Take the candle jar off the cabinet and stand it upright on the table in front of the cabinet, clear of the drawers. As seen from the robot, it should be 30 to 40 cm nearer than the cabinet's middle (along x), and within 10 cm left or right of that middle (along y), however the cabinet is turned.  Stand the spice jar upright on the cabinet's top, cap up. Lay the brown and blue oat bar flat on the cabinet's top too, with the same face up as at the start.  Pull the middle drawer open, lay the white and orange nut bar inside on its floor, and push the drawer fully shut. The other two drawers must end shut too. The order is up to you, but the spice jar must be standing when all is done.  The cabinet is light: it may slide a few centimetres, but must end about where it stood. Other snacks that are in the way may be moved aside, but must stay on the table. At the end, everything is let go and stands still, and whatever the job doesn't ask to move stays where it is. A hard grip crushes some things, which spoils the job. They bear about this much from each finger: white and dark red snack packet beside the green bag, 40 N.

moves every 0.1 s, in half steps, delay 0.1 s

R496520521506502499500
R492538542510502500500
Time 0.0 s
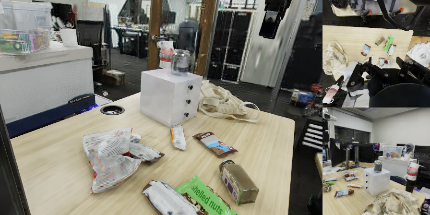C523 R548509351493600497450494414088e654425291

R486570580520504498489
R483594609527506494489
R481614630535508493480
R477624641539508490488
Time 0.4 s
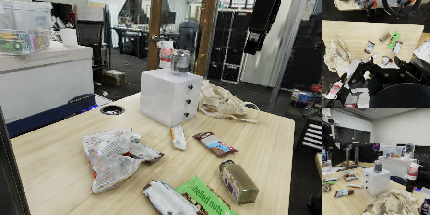C523 R546518361493600507449502414076e647423293

R474628644539508490477
R472628644539508492487
R474628646538510496480
R475628648539512500488
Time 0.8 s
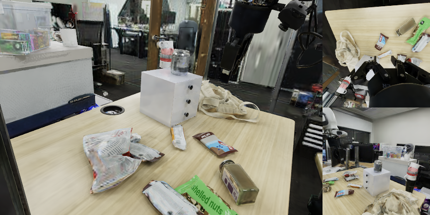C523 R544536381498596527446522418055e630420302

R472626644536512505489
R467622639533512510495
R459612622529512513500
R454602607525510513500
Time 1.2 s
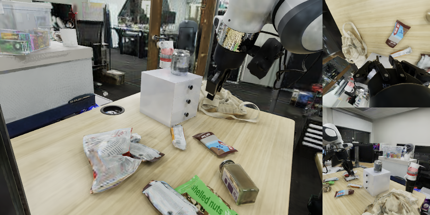C523 R543554400499589546442537427042e613423317

R455578582518508511500
R455558562514506509500
R463530540507502507500
R471512526505500505500
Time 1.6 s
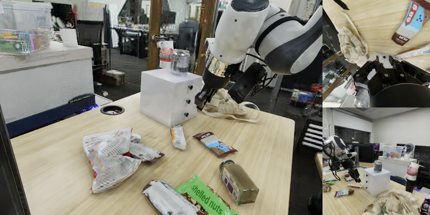C523 R539566410498584554438541433042e602429330

R481500518
R487494515
R490494512
R492496510
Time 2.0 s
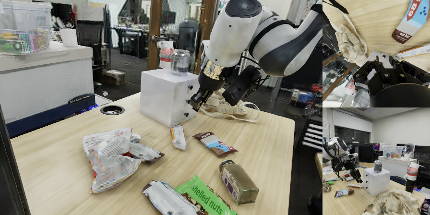C523 R537567412497584554438541434042e600430332

R493498507
R495500505
R496502503
hold
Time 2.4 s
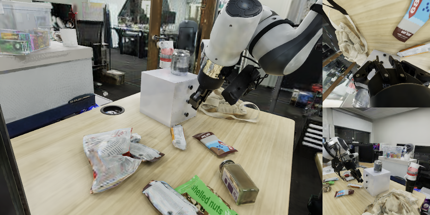C523 R536567413496583555437541434042e600430332

hold
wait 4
R497502507
R491506516
R485510527500502500500
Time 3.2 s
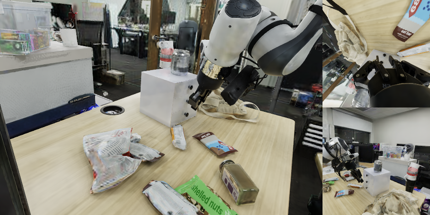C523 R536567413496583555437541434042e599431332

R479516537
R477518537
R477520537
R481516528
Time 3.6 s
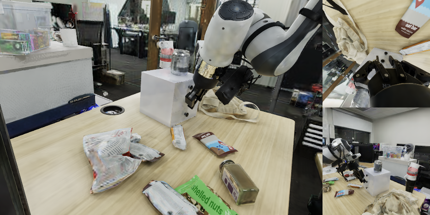C523 R533568418496583556437542434042e597433335

R484512522
R490508512
R495504507
hold
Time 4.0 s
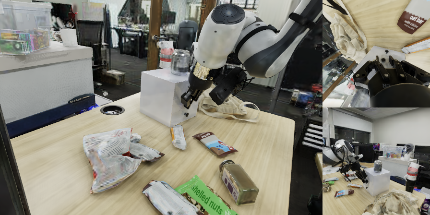C523 R531570421496582556436542435042e595435337

hold
hold
hold
R502502500498502498460
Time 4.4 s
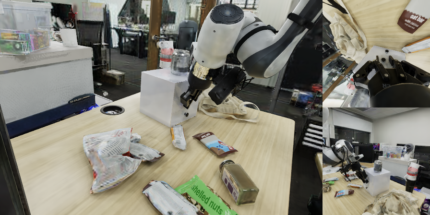C523 R530570421496583556436541435042e594435337

R502502500498502498460
R502502500498502500461
R502502500500500500471
R502500500500500500480
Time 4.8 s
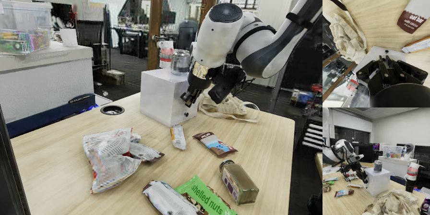C523 R531570421497583555436541435018e594435338

R502500498500500500485
R502500500500500500485
R502500500500500500485
R502500500
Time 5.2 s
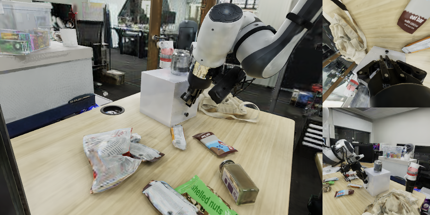C523 R531570421497583555436541435015e595435338

R502500498
R510500490
R520500480
R536500464
R549500451
R566500434
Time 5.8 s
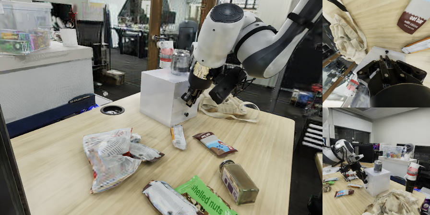C523 R532570421497583555436541435015e595435337

R578500421
R585500416
R589500413
R583500416
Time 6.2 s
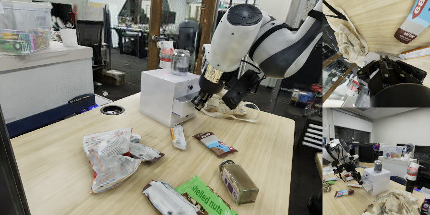C523 R538570415497583556436541435015e599432334

R578500421
R568500431
R557500440
R545500452
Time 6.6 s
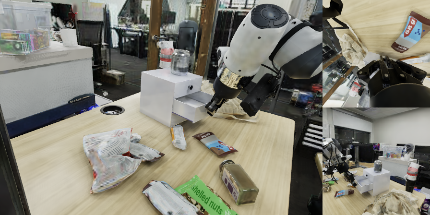C523 R548570405497583556437541435015e604428329

R537500460
R527500470
R522500475
R516500478
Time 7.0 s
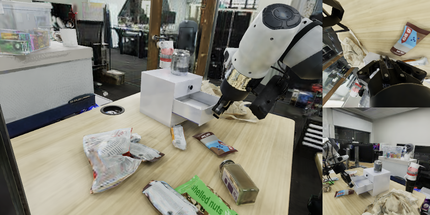C523 R551570402497583555437541434015e606427327

R515500481
R515500481
R515500481
R513500483500502500525
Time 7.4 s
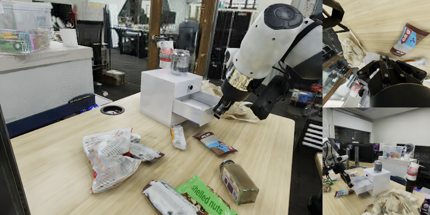C523 R552570401497583555437541434015e606426327

R508500488500502500525
R503500493500502500525
R496494503502500502516
R492490512502500502507
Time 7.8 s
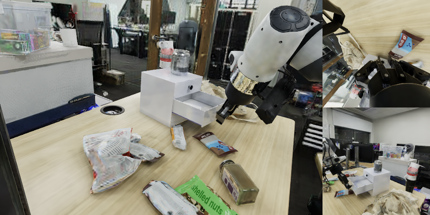C523 R554571398498584554436541434037e607426326

R495488513
R494490511
R494494509
R495498507
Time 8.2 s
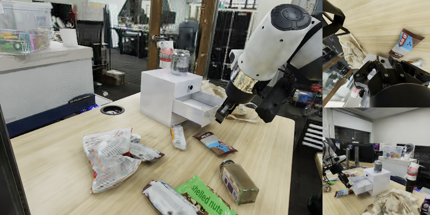C523 R554570399497584555436541435040e607426325

R497500505
R499502504
R498504502
R500504502
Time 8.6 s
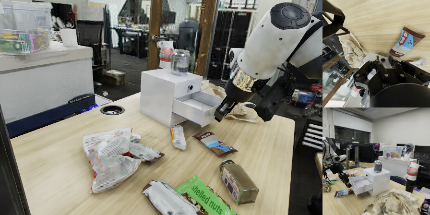C523 R553569399497583555436541435040e607425325

R500504502
R500504502
R500504500
R500504500
R500506500
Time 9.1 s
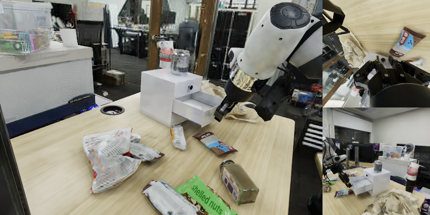C523 R553569399497583555436541435040e607425325

R500504500
hold
hold
hold
hold
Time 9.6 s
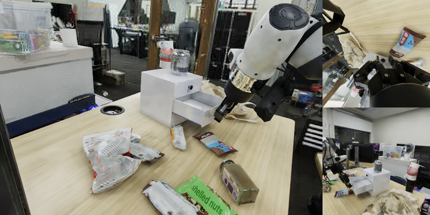C523 R553570400497583555436541435040e607426326

hold
R502498481496508503500
R505494462493518507500
R494502430486532513508
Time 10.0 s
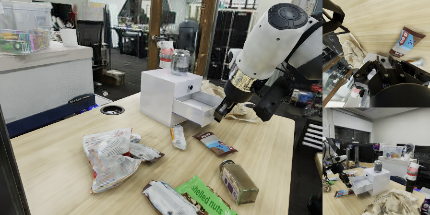C523 R553570399498584554434540436040e607426325

R487508403481540516508
R461516385477550519513
R439522380478554521507
R415516401478558521510
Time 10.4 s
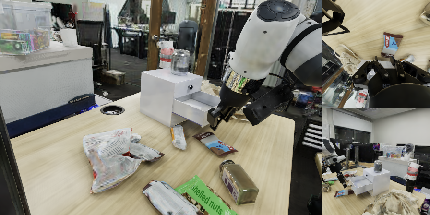C523 R549573390500589546421529445050e606426324

R399512424477560519505
R391506467479560518506
R384502503479556516500
R402510528480550514500
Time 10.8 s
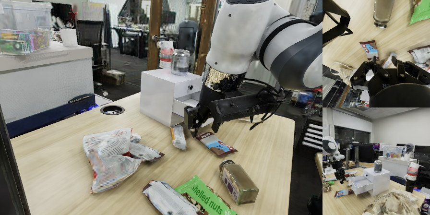C523 R533574376501595532405510472061e601427323

R418520541482544512500
R448532537485534509500
R473538528489526506500
R489530516492516502500
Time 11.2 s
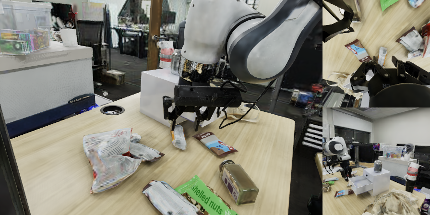C523 R521575381499597523400501492062e595431327

R493518505496510501500
R492506500
R493500497
R495498497
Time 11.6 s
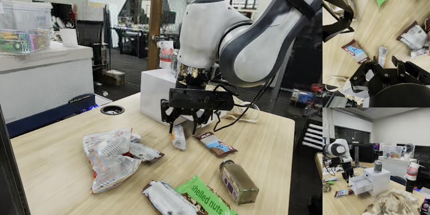C523 R520578382500598521400501497062e592433330

R497498496
hold
hold
hold
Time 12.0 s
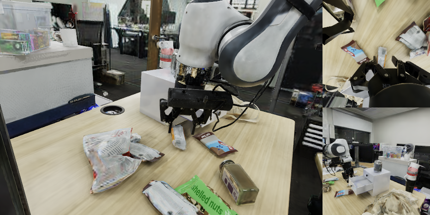C523 R520578382500598521400500497062e592433330

hold
hold
hold
R503506504
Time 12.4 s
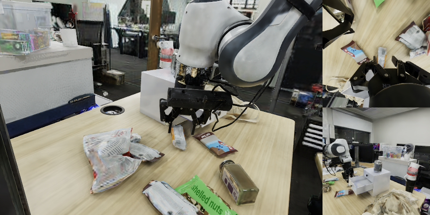C523 R520578382500598521400500498062e592433330

R503514504
R502526508500498498500
R502536510
R499542515500496500500
R498544519502494502500
R496540519502494502500
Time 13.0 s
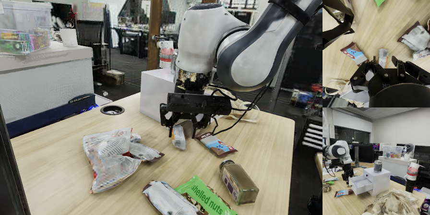C523 R520582382501598519400501499062e590435332

R496536519505494503500
R493526516505494503500
R493518514505496503500
R492512510505496503500
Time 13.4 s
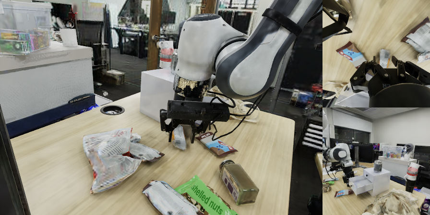C523 R521587384501598519400501498062e588438335

R491506508505496503500
R493504507505496503500
R493504505504496501500
R495504505
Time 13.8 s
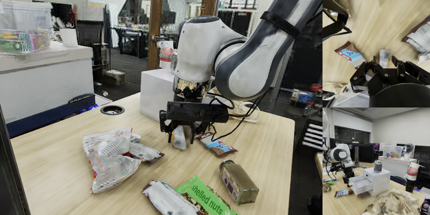C523 R520587384501598520400501498062e587438335

R495504503
R496504503502498502460
R498502500500498502460
R500500502500500500460
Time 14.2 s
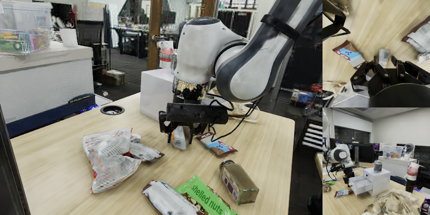C523 R520588384500598521400501496054e587439335

R500500502500500500460
R500498500500500500460
R502498500500500500464
R500498500500500500464
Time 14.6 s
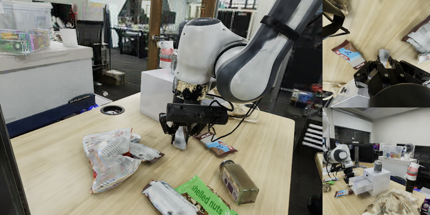C523 R520588385499598521400500496036e586439335

R486484482498492498464
R471470467496484499490
R456440446493472495490
R449410429489462494490
R468376433486454491490
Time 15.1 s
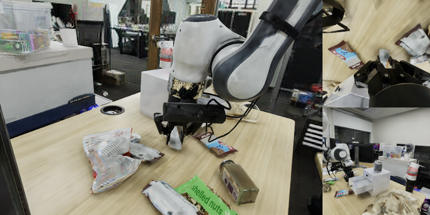C523 R514585380497598520401500488036e587438333

R487352444486448491490
R532348475485448489490
R567354499485448489490
R610378529486452491490
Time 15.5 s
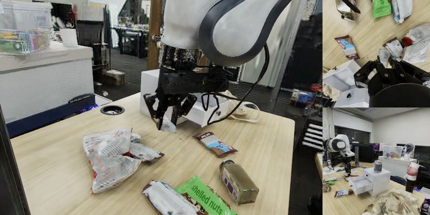C523 R508570373496599514406501467036e594432328

R638400546486454491490
R657424558488460492490
R661440561488462492490
R655456563489466494490
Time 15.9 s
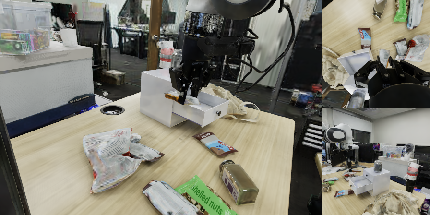C523 R521554383497600508415502447036e605425322

R647466562489468494490
R621482553487470496490
R599494545487474498490
R564504526489478498490
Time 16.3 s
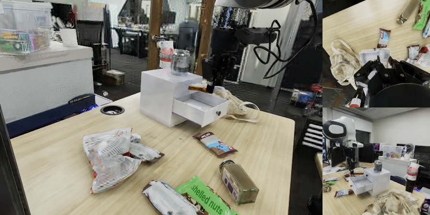C523 R544549398500600505426503433036e612423319

R539510513490482500490
R518510496490488500490
R506506489490492500490
R502502487492496502490
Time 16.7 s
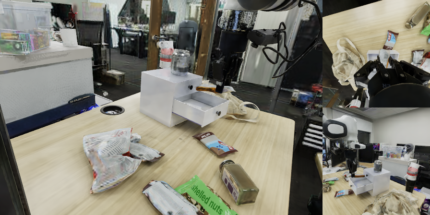C523 R551550403500600504431503428036e613423321

R500498488492498502490
R500496490492498502490
R500496490492498502490
R500496492494498501490
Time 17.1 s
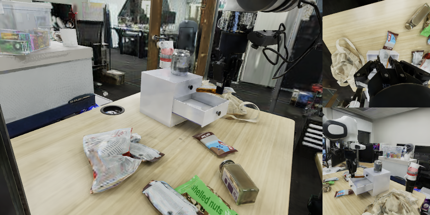C523 R551551402500600502431502427036e613423321

R501496494
R499496496
R499498496
hold
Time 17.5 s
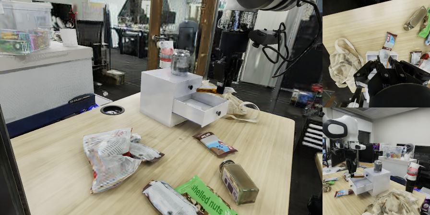C523 R551550401500600500432500427036e613423321

hold
hold
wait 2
R500510502497500496490
R496522503492500491490
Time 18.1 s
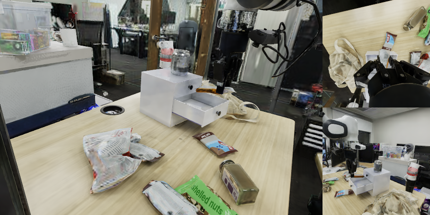C523 R551550401500600500432500427036e613423322

R488538513487498488490
R480552522484498483490
R469558537486498482490
R462558546486498482490
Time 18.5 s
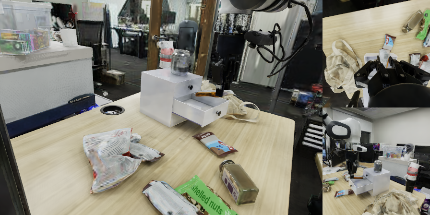C523 R550552400503600495432498426036e611424324

R457554551493500485490
R455548552498500488490
R458542547505502497490
R463536540513502502490
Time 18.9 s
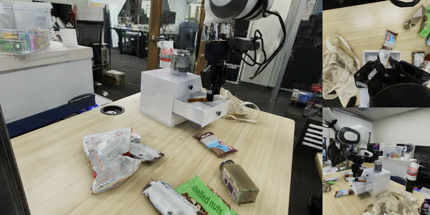C523 R546559405508599488433496426036e605430336

R476536531520502510490
R482538524526502515490
R493542514528502519490
R502544502531502520490
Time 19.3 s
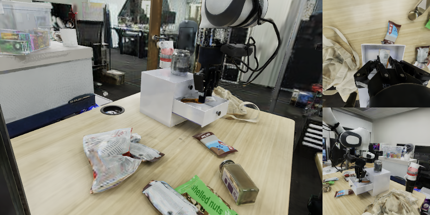C523 R540563411502600494433497426036e603432339

R507542496531502522490
R513536493529502525490
R515524491525502522490
R515514491520500518490
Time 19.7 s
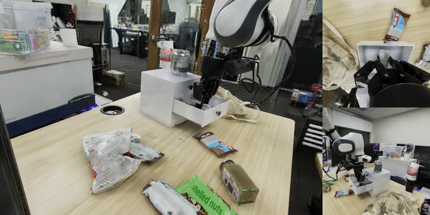C523 R539570412491599507433499426036e604432339

R514506489515500511490
R512502489509498506490
R510498488507498503490
R508498488
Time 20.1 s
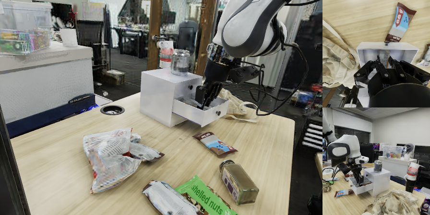C523 R540572412485598512432499426036e604432339

R508498490
R506498491
R506498491504500501518
R505498493502500502518
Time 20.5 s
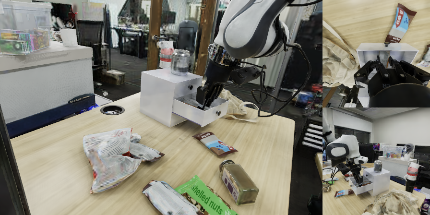C523 R540572411485598513433500426036e605431338

R501498496502500500518
R500498500500500500511
hold
hold
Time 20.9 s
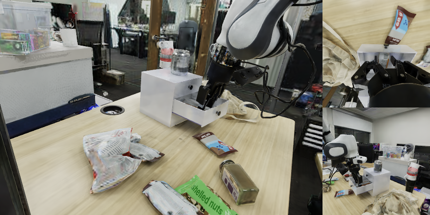C523 R541571410484598514433500426054e605431337

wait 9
R498484502
R498464500
R505440495
R512418487
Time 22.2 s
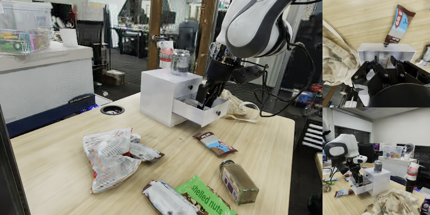C523 R541570411484598514433500426054e605431337

R529410470
R544412454497500496500
R568436431497500495491
R585458416496502493491
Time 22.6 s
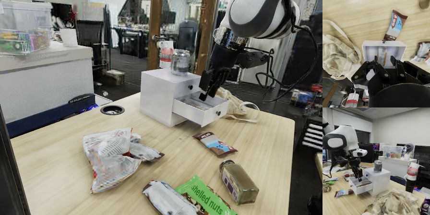C523 R542559410484598514433499426053e609426328

R591494414496502493490
R589522417496502491500
R571546439496502493500
R551562461497502495500
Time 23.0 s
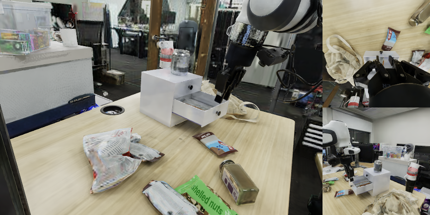C523 R552558399487599511432499426041e614422319

R523562491
R501562514
R478548535
R463536550
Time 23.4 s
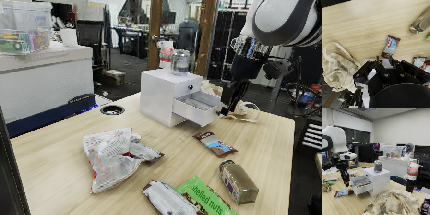C523 R555565395489599509432499427041e613423322

R448522566507502503500
R437514574511504506500
R430510579515504511500
R426510580517502513500
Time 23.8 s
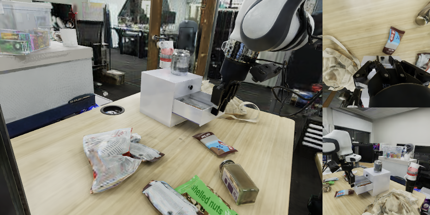C523 R549568402487599511432499427041e609426329

R426510578517502515500
R426510576515502513500
R433510571513502512500
R438510566510502508500
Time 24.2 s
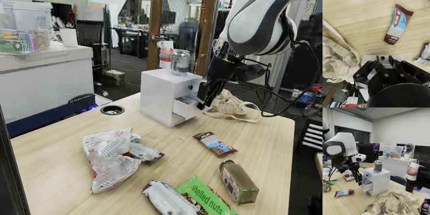C523 R539568411481597517432499427041e605430335

R448508555507502507500
R456508547507502503500
R465508540507502503500
R472508532
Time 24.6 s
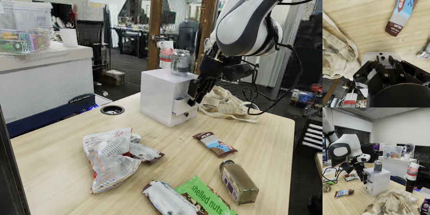C523 R533568418478596519432499427041e603433339

R476506525
R482506522
R487506517
R490506512
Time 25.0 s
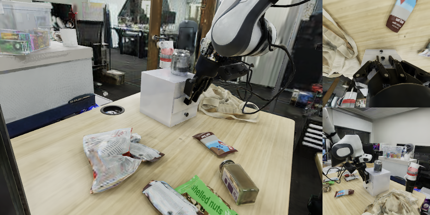C523 R530568420477595520432499426041e601434341

R494506511
R496506509
R496504509
R495504507
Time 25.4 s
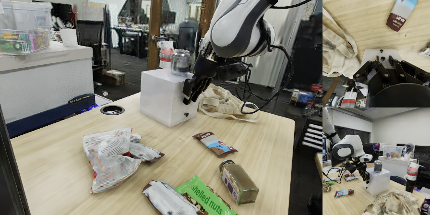C523 R529569421478595521432500427041e601435341

R497502505
R497500505
R496498503
R496498503
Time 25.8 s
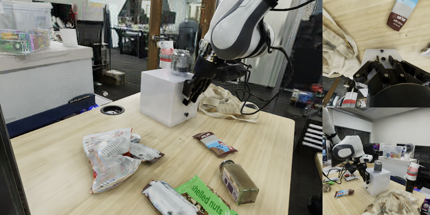C523 R529569421478595521431500427041e600435342

R496498503
R496498503
R496498503
hold
hold
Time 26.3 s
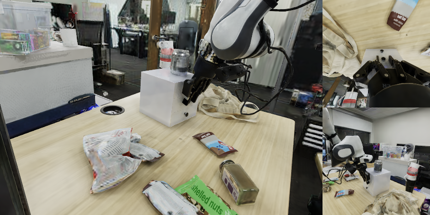C523 R529569422478595522431500427041e601435342

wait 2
R509476492498500498500
R521454482
R528412476495500493516
R536372468490498490516
R532334477485498485531
R525316485480498484522
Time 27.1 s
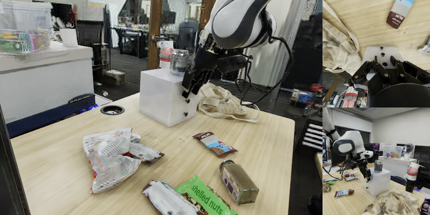C523 R529560422479595522432501427056e603432338

R507322507478498480525
R493338526476496480516
R474374552475496478510
R462408573475496476500
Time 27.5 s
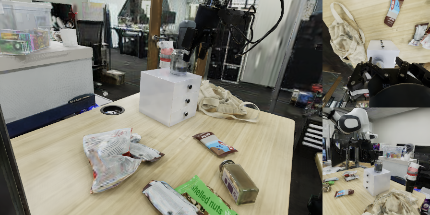C523 R527532426486598515432502426085e607428331

R458458578475496476500
R456496574475496478500
R466530552478498482500
R478542531481498485500
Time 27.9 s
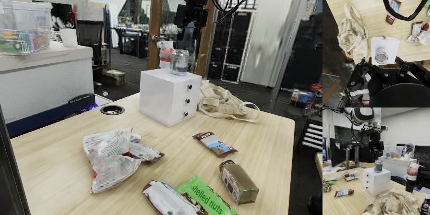C523 R522521437494600508434502425088e601434340

R490532510484498489500
R499514496488498490500
R505500487490498492500
R511492482493498493500
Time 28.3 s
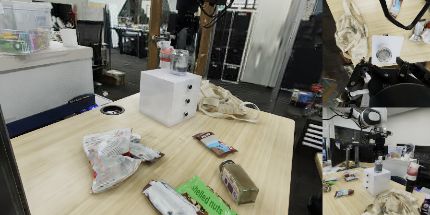C523 R518526442498600504434501425088e596441348

R512494479493500493500
R514496479491500494500
R513498481493500495500
R510500488
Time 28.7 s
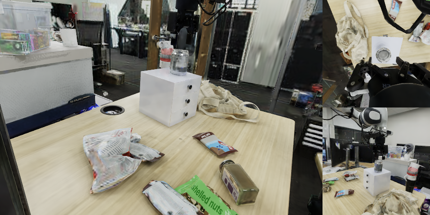C523 R519525441500600502434501425088e595442349

R504502491
R503502493
R501500496
R499500496
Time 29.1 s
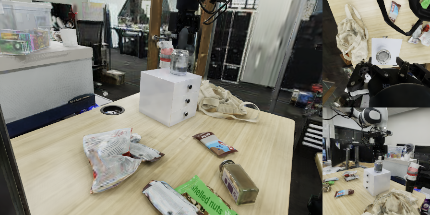C523 R520526440501600501434501425088e595442349

hold
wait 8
R502508500
R500518500
R498532500
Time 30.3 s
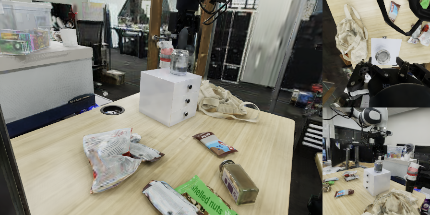C523 R520526440500600500434500425088e595442349

R495542503
R491550508
R488554511
R486552513
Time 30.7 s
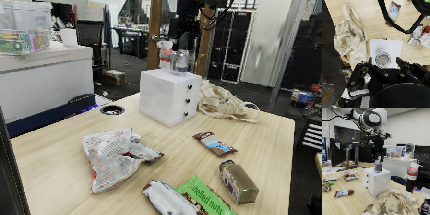C523 R520530439501600499434500425088e595442349

R487548515
R487538515
R489528515
R488518513
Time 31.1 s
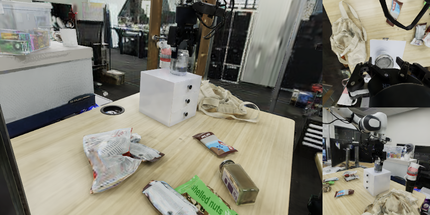C523 R520537439501600499434500425088e594444350

R488512513
R488510513
R488508513
R488508513
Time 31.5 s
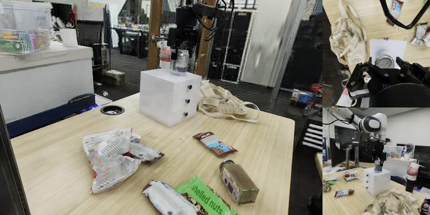C523 R520537439501600499434500425088e594444350

R490508510
R493508507502500502460
R495504505500500500460
R499502504500500500460
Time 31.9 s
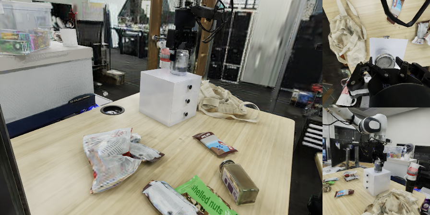C523 R519538440500600500434500425085e594444350

R498498502500500500460
R498496502500500500460
R498496502500500500460
R498496502500500500460
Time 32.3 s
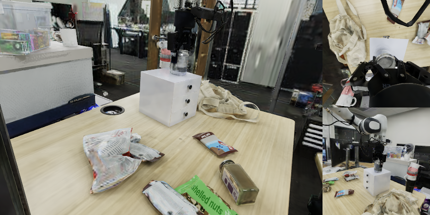C523 R519539440500600500434500425065e594445351

R498496502500500500460
R498496502
R498496502
R498496502
hold
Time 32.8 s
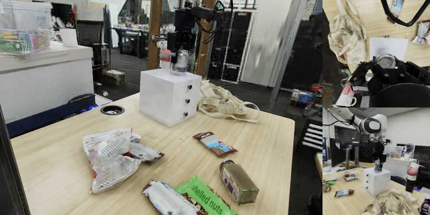C523 R519539440500600500434500425065e594445351

hold
hold
R502498498
R502498498
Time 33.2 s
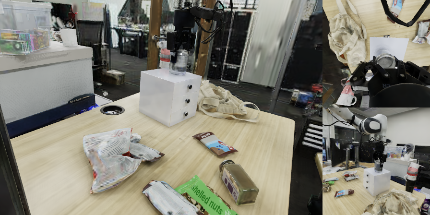C523 R518539441500600500434500425065e594445351

R503498495
R503498495
R514484487
R524468479
R551456459500504500490
R578450440500506500490
R614464410500510500490
R641482388500512500490
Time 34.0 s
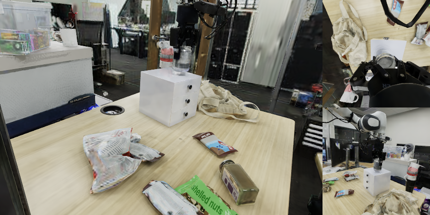C523 R521535439500600501434501425065e595442349

R653508378500512502490
R658530372503512504490
R658550372503510505490
R656564375503508505490
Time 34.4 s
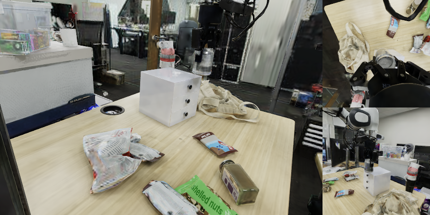C523 R538534427502600499430501428065e605431337

R651574380505506505490
R646582385505504505490
R637588391505504507490
R632592396505504507490
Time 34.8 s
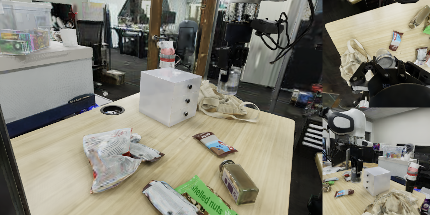C523 R560547411503600498428500431065e614424324

R622596406505504507490
R613598414507504505490
R592590431507504505490
R574582442507504505490
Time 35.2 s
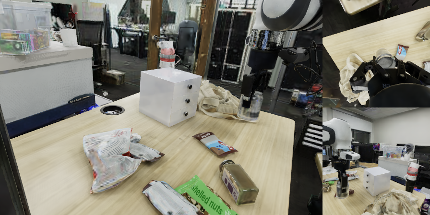C523 R575560401502600498427500432065e617422320

R551562459505502505490
R534550475505502505490
R520530486505502505490
R513516493505502503490
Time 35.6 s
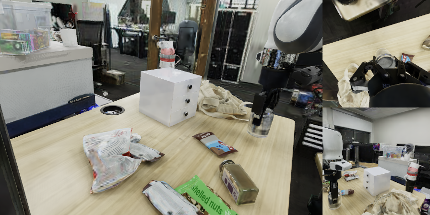C523 R583572394501600499426500433065e617423322

R511506496
R511502496
R511500496505502503490
R511500496505502503490
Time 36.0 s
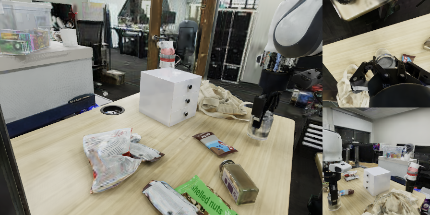C523 R584573394501600498426500433065e617423323

R511500494
R509500492
R505496493
R501494496
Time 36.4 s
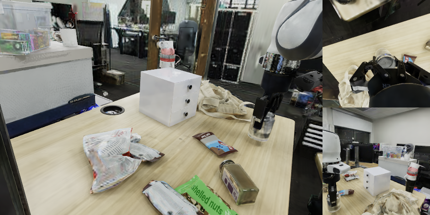C523 R585574394500600500425500434065e617423323

R499492496
R498494498
R498496498
hold
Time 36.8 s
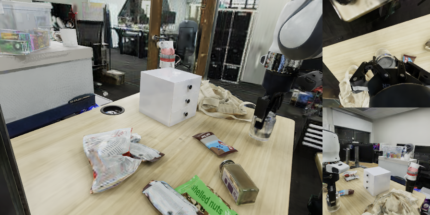C523 R585573393500600501425500434065e617423322

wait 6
R500508500
R500516500
R500524500
R500532502
R499534504
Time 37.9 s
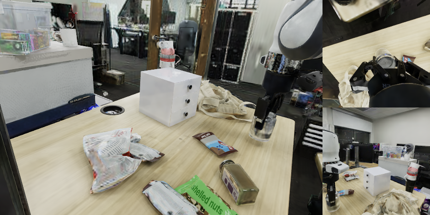C523 R585574393500600500425500434065e617423322

R497534507
R497530507
R497524507
R496518509
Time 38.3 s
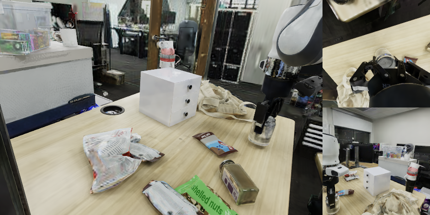C523 R585577392500600500425500434065e616424325

R496512509
R496510509
R496508509
R496508509
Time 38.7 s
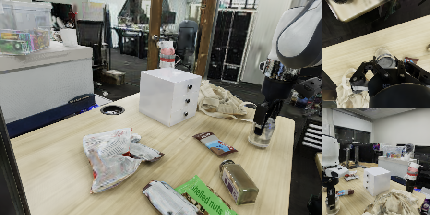C523 R585578392500600500425500434065e616424326

R495508507
R495506507500498500523
R497504505500498500523
R497502505500500500523
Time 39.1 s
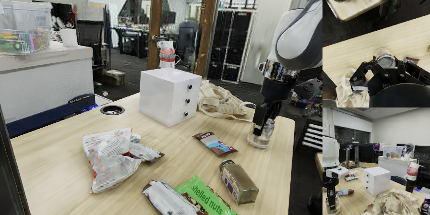C523 R585579393500600501425500433068e615424327

R498502502500500500516
R500504498498500500507
R501504496
R501504496
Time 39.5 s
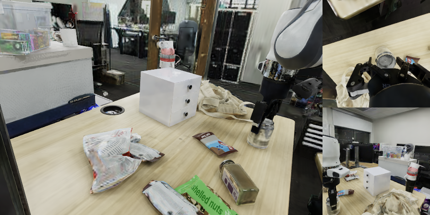C523 R585578394499600501426500433088e615424327

R502502498
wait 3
R500470498
R500442498
R496404491497504496500
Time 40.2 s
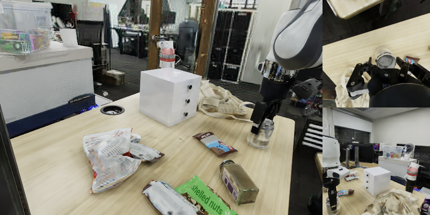C523 R585578394499600500426500433088e615424327

R494372481495508495500
R471380465495514493495
R452402453496518491495
R414458440501520494494
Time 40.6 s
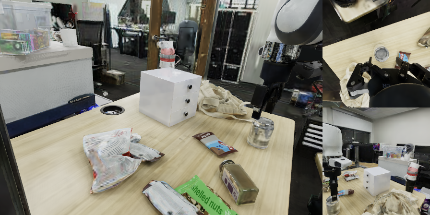C523 R581565393499600497423498436085e619421318

R389506437507522496500
R372546442517522505500
R364568454525520511500
R387584468525516513500
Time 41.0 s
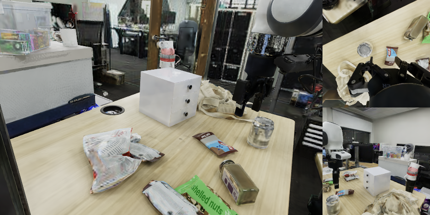C523 R563563385498600502418499443080e617421314

R410588477523514512500
R445578491516512509500
R469564498509510506500
R488540502505506505500
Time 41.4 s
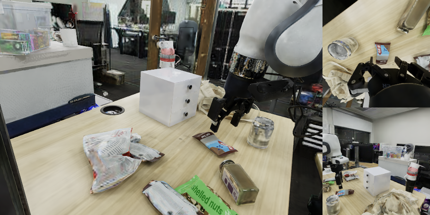C523 R550574382493599513415500448080e609424323

R493518507505504503500
R495504505
R495498503
R496498499
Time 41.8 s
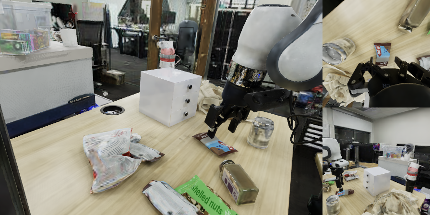C523 R549578382491599514414500449080e606426327

hold
hold
hold
hold
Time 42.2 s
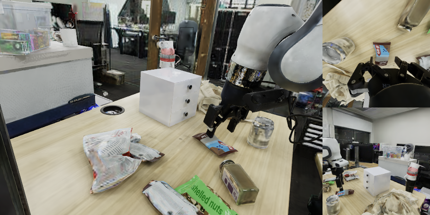C523 R548578382491598515414500450080e606426327

hold
hold
R502508500
R500514500
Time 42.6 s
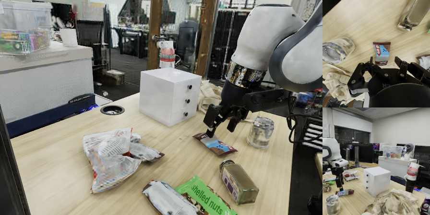C523 R548578382491598516413500450080e606427327

R500528502
R497536505
R495544507
R492546510
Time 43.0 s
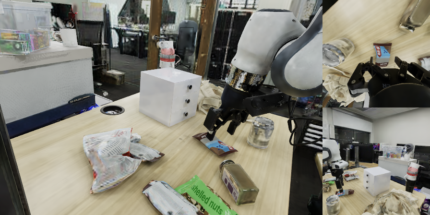C523 R549581382491598516414500450080e604428329

R490542512
R488536513
R488528513
R490520510
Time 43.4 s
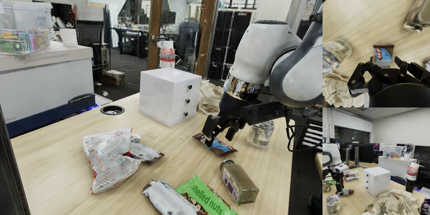C523 R549586383491598515414500450080e600431333

R492512510
R493506507
R493502507
R493502507
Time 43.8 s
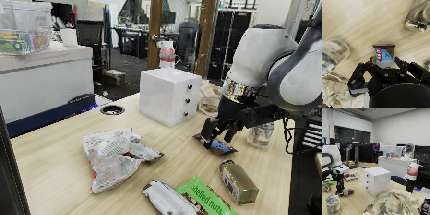C523 R548588383491598515414500450080e598432334

R495502507
R495502505
R496502503500500498460
R498502502500500498460
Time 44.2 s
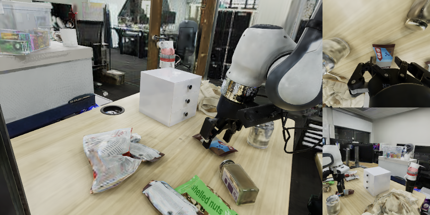C523 R547588384491598516414500450079e598432334

R500502500500500498460
R502500500500500498460
R504500499500500498460
R505500497498500498460
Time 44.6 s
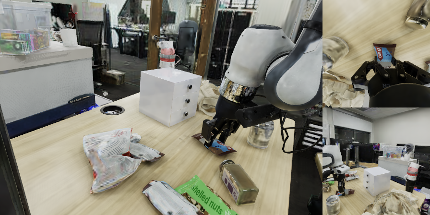C523 R547588384491598516414500450054e597432334

R505500497498500498460
R505500497498500498460
R505500497
R505500497
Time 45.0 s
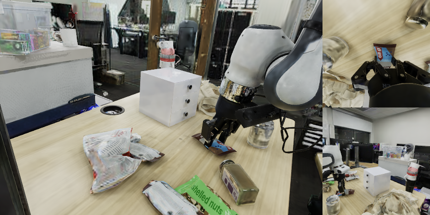C523 R547588384491598516414500450054e597432334

R505500497
R505500497
R505500497
R505500497
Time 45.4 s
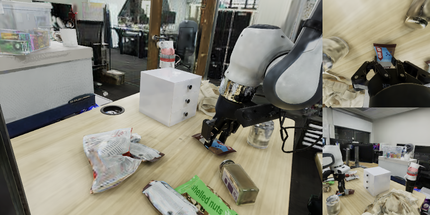C523 R547588384491598515413500450054e598432335

R505500497
R504500497
R504500497
hold
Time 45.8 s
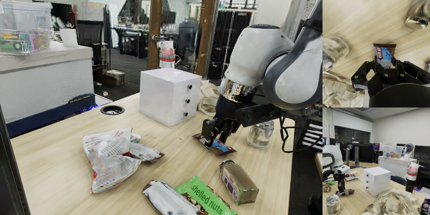C523 R547588384491598515414500450054e598432335

R502476502
R501450504500498500490
R497410515500494502490
R490372531503492504490
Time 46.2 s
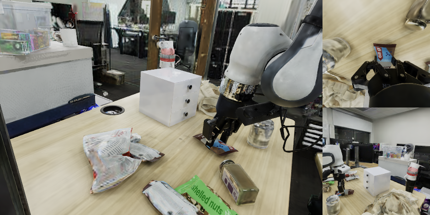C523 R548587384493599513414500449054e600431334

R485340548505490503490
R483322558507488503490
R474320573509486502490
R466324582507484505490
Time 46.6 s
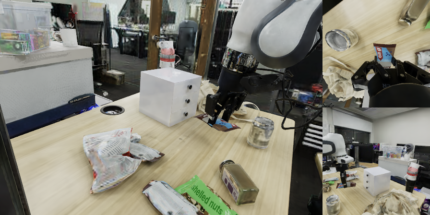C523 R547572388492599511416500446054e609425325

R456340597507484505490
R447356611505484505490
R436382629505484503490
R427404645503486504490
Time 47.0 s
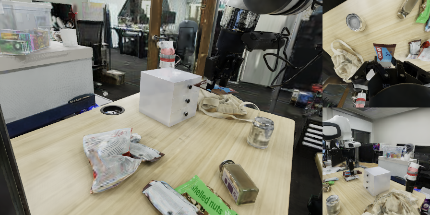C523 R544549398491599513421500439054e615422316

R416434660503486504490
R408460671501486504490
R406490674500484502490
R406510674502484502490
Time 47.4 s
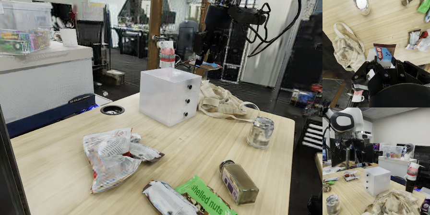C523 R535535415489599512426500433054e612424323

R419528655504484499490
R429536637504484499490
R447536604506486499490
R463530581506488499490
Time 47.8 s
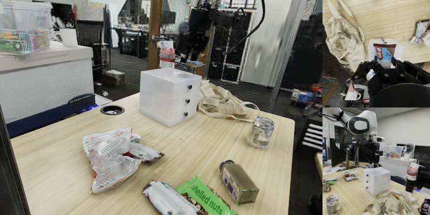C523 R524539434486599509432497426054e604433340

R477516560508492498490
R485504546508496498490
R489494539507498496490
R493490534507500496490
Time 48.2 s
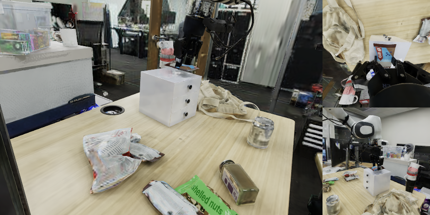C523 R521543438485599507436496424054e601437346

R492490532508500498490
R492494532510500498490
R493498528508502498490
R494500522506502499490
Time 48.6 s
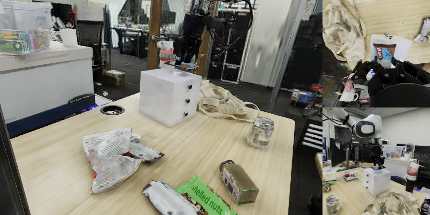C523 R521541440486599509437498423054e601438347

R495502513
R493502505
R494500501
R496498499
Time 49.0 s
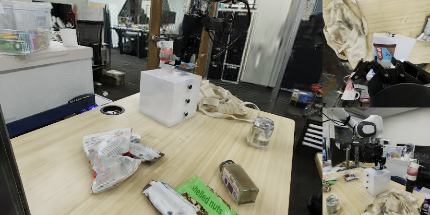C523 R521542442487599510436500423054e600439348

hold
hold
hold
hold
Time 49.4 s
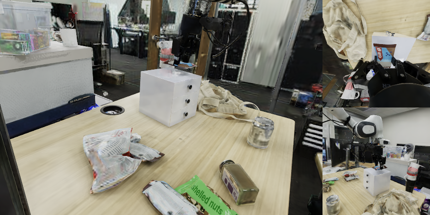C523 R520542443487598511436500423054e600439348

R504500497
R501500496
R501500496
R501500496
R503508495
R503514495
R503522495
R501528496
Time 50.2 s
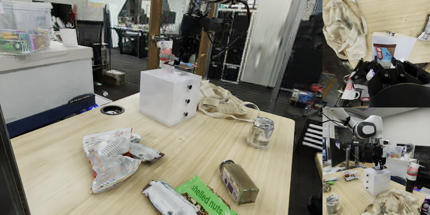C523 R520542443487598511436500424054e600439348

R502530498
R500530500
R500524500
R500518502
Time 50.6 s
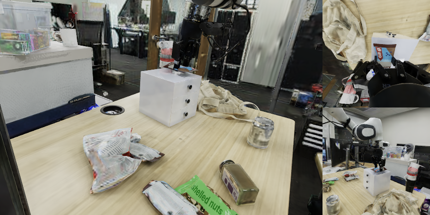C523 R520545442486598511436500424054e600439348

R500512502
R500508500
R500506500
R500504500
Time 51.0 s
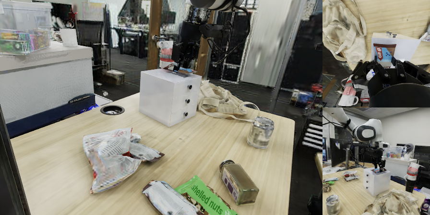C523 R520547442487598511436500423054e599440349

R500504500
hold
R500504500500500500524
R500502500500500500524
R500500500500500500524
R500500500500500500517
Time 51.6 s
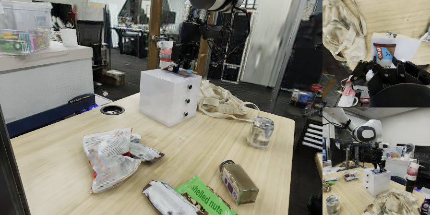C523 R520547442487598511436500423065e599440349

R502500500500500500509
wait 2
R506480491498502498500
R510460480
R520446449493508495500
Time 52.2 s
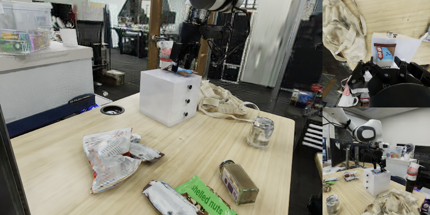C523 R520547442486598511436500424078e599440348

R531436418486514493500
R542450375479520488496
R549468345475526487495
R552498324471528487494
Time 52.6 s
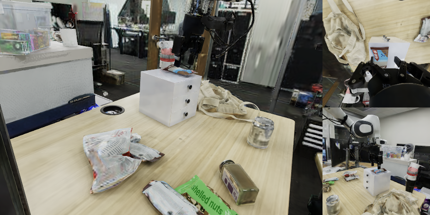C523 R523541434491599508431500428075e601436343

R556518313469530486500
R558534313469532486500
R559540315469532486500
R559542317471532486500
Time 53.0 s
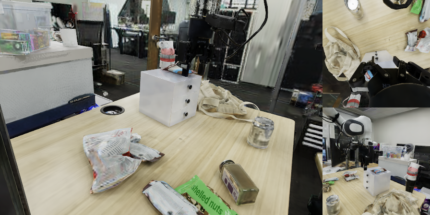C523 R529545411498600497421497439071e604430334

R560542319471532486500
R558542319471534486500
R558542321471534487500
R557546325471534487500
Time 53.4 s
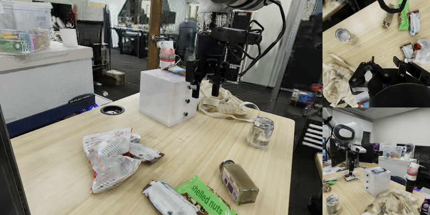C523 R536555388505599483412496452071e606427327

R556548330471532487500
R550550341471532487500
R544554352473532487500
R532552377475530489500
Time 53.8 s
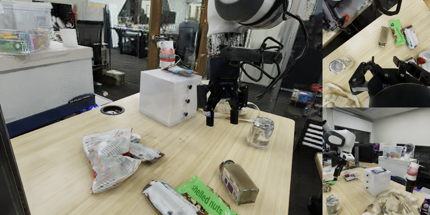C523 R543563367508595471407497464071e607425324

R523552400478528492500
R510542429483524495500
R500536451487520496500
R492522469491514498500
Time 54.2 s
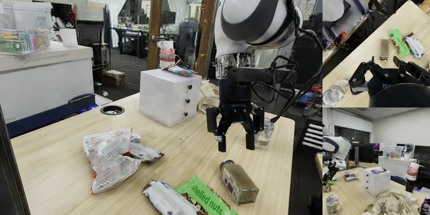C523 R550571351510591459403500477071e606426324

R486510480494508501500
R483500485495506503500
R483496487496506503500
R483494487496504503500
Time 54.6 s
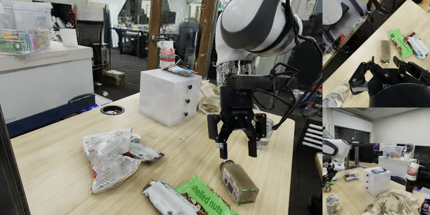C523 R551575349510590457402502480071e604426325

R483494487496504503500
R486496491
R489496494
R494496499
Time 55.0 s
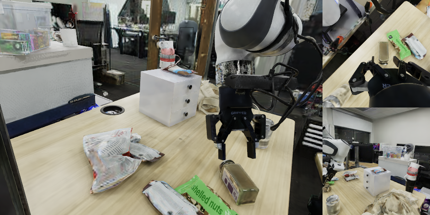C523 R549575347509589456402501482071e604426325

R496498503
R499498504
R501498504
hold
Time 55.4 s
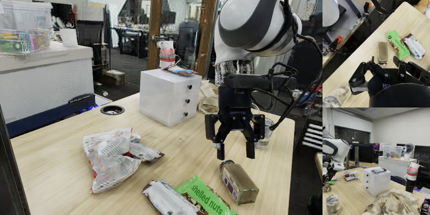C523 R548574347508589456402500482071e604426325

hold
hold
hold
hold
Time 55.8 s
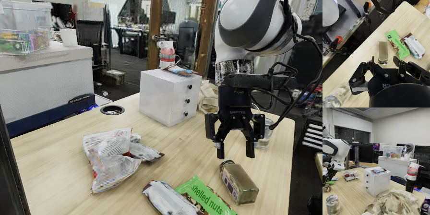C523 R549574348508589456402500483071e604427325

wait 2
R499508496
R498516492
R500528488
R499542484
R500550482
R500554480
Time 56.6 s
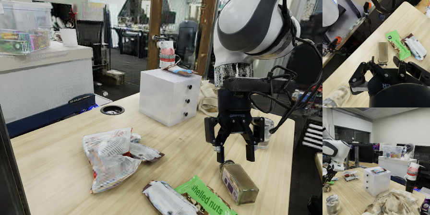C523 R548577346509589455402501482071e603427327

R502550479
R504544481
R503534485
R504526487
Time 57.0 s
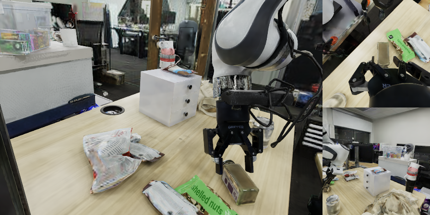C523 R549582344509588454401501483071e600430330

R502518491
R503512493
R503510493
R503510495
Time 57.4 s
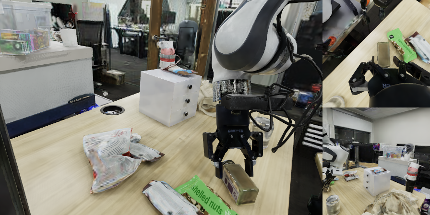C523 R549584343509588454401501483071e599430331

R503510495
R503508495
R504506497502498502460
R504502501500500502460
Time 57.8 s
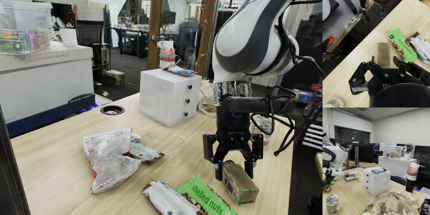C523 R548585342508589455402501483070e599430331

R505500503500500500460
R503498504500500500460
R501498504500500500460
R500498500500500500460
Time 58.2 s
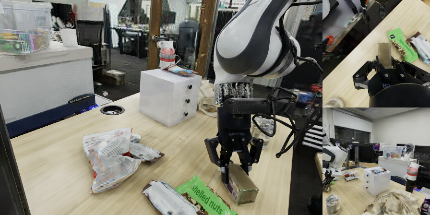C523 R549586342508589455402500483044e599430330

R500498500500500500460
R496472509510504498460
R491448516520508496490
R479410537535514491490
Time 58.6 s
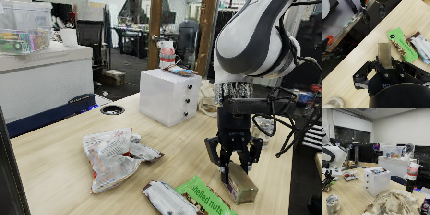C523 R548585343508590456401500483044e599430329

R472380555548518486490
R460360577560522484490
R455350593564526483490
R450352606566528483490
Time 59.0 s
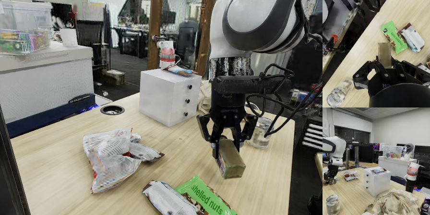C523 R543574350509596472401506490044e604425321

R448358617565530481490
R444368626565530481490
R439378633565532481490
R434388640565532481490
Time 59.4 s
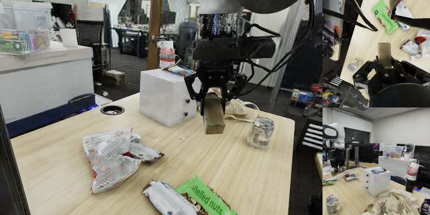C523 R535554365513599504401513506044e611422312

R429396647565532481490
R425410656565534481490
R420422663567534480490
R420438673567534480490
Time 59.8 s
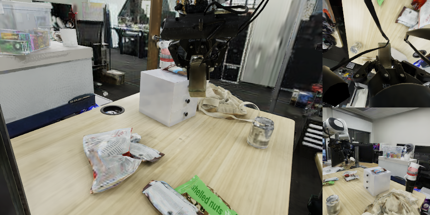C523 R526535387524590537405515526044e606424315

R420448679570534482490
R422464681570534482490
R424476680570534484490
R431494657564532485490
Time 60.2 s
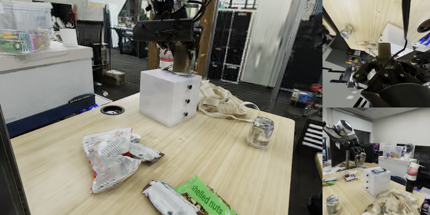C523 R517527410538571559411511543044e592431325

R437508635558528486490
R452518597547522491490
R463520569537518493490
R476508544525512495490
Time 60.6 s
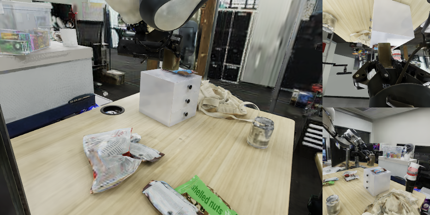C523 R510530426549553570417505555044e577444332

R484494530518508496490
R491484524512506500490
R494478522510504500490
R498480521510504498490
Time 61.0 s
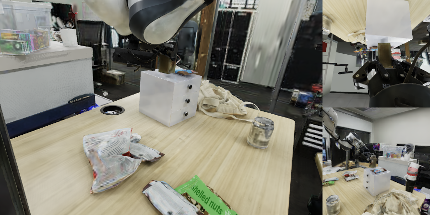C523 R508532429551548571418502557044e573450333

R499490516508504498490
R498500511
R499506504
R498506502
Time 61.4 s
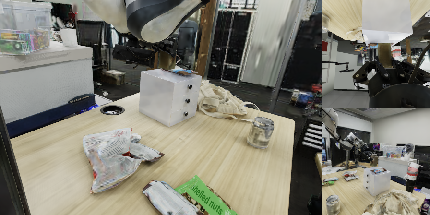C523 R508529431553545572419501559044e572451334

hold
hold
R502496498
R502496498
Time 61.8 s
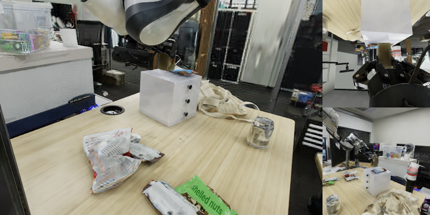C523 R508530431553545572419500559044e571452334

R502498498
R501498496
R501498496
R502498498
R504498497
R504498499
R504498499
R504504499
R504512499
R504522499
R504530499
R504536499
R502538500
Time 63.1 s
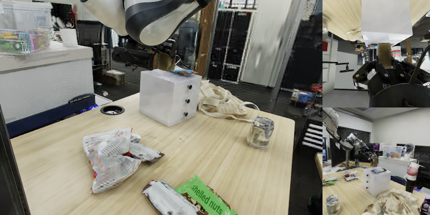C523 R508531431553545572419501559044e571452334

R498534500
R496530503
R496524503
R495520503
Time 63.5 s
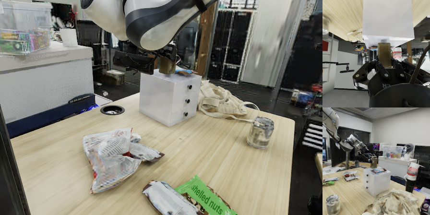C523 R508533431554545571420502560044e571453335

R495518503
R495516503
R495516503
R495516503
R495514503500498502534
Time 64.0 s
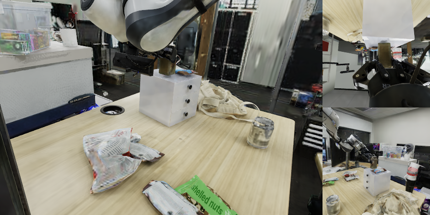C523 R508534430554545571420501560044e570453335

R496508503500498502534
R499502504500498500534
R499500504500498500526
R500500502500500500518
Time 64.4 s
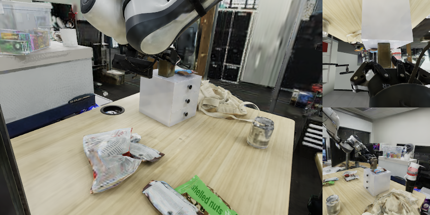C523 R508536431553545572419501559060e570454335

R502500502500500500509
hold
hold
hold
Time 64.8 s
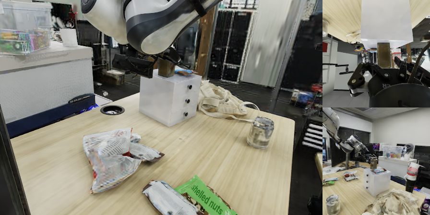C523 R508536431553545572419500559078e570454335

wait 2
R491492485
R483484475
R471468455
R460452441
R455430427
R455418419
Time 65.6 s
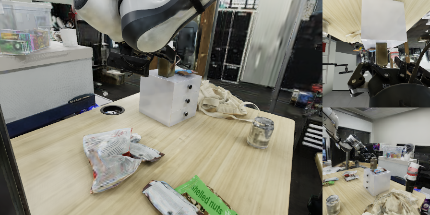C523 R503533427551545574418499557078e569453333

R460416422495506497500
R465418429493506497500
R477432445493506497500
R485446458493506497500
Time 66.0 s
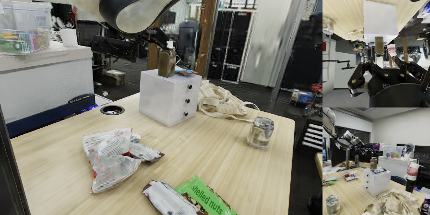C523 R496521417550544575418497556078e568452328

R496468470493506497500
R504482479491508496500
R507492482491508496500
R507496484493506495500
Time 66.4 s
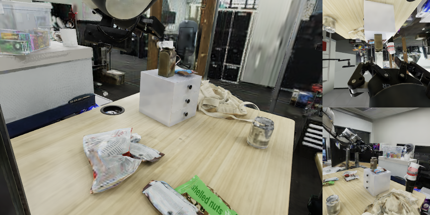C523 R494516415550544575418497557078e568451326

R507498484493506497500
R507498484493506497500
R504498487493506497500
R500498490496504499500
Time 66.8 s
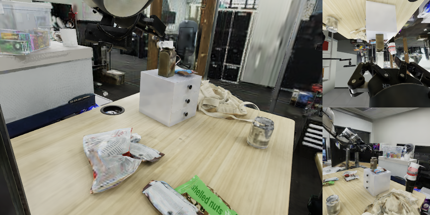C523 R495516414552544573419499558078e568451326

R497500495
R498504498
R498506502
R498506502
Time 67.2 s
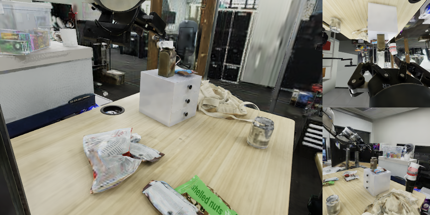C523 R495515413553546572419500559078e568451326

hold
hold
R500496502
R500496502
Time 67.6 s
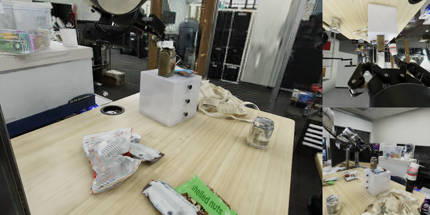C523 R495516413553546572419501559078e567452326

R500496502
hold
hold
hold
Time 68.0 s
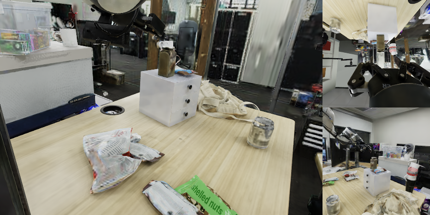C523 R494516413553546572419500559078e567452326

hold
hold
hold
hold
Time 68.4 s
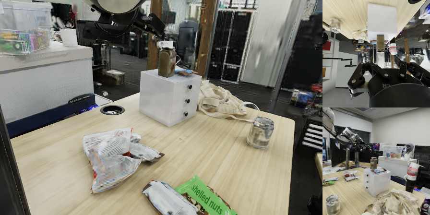C523 R494516413553546572419500559078e567452326

hold
hold
hold
hold
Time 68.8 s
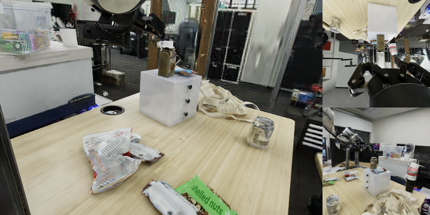C523 R495516413553546572419500559078e567452326

done
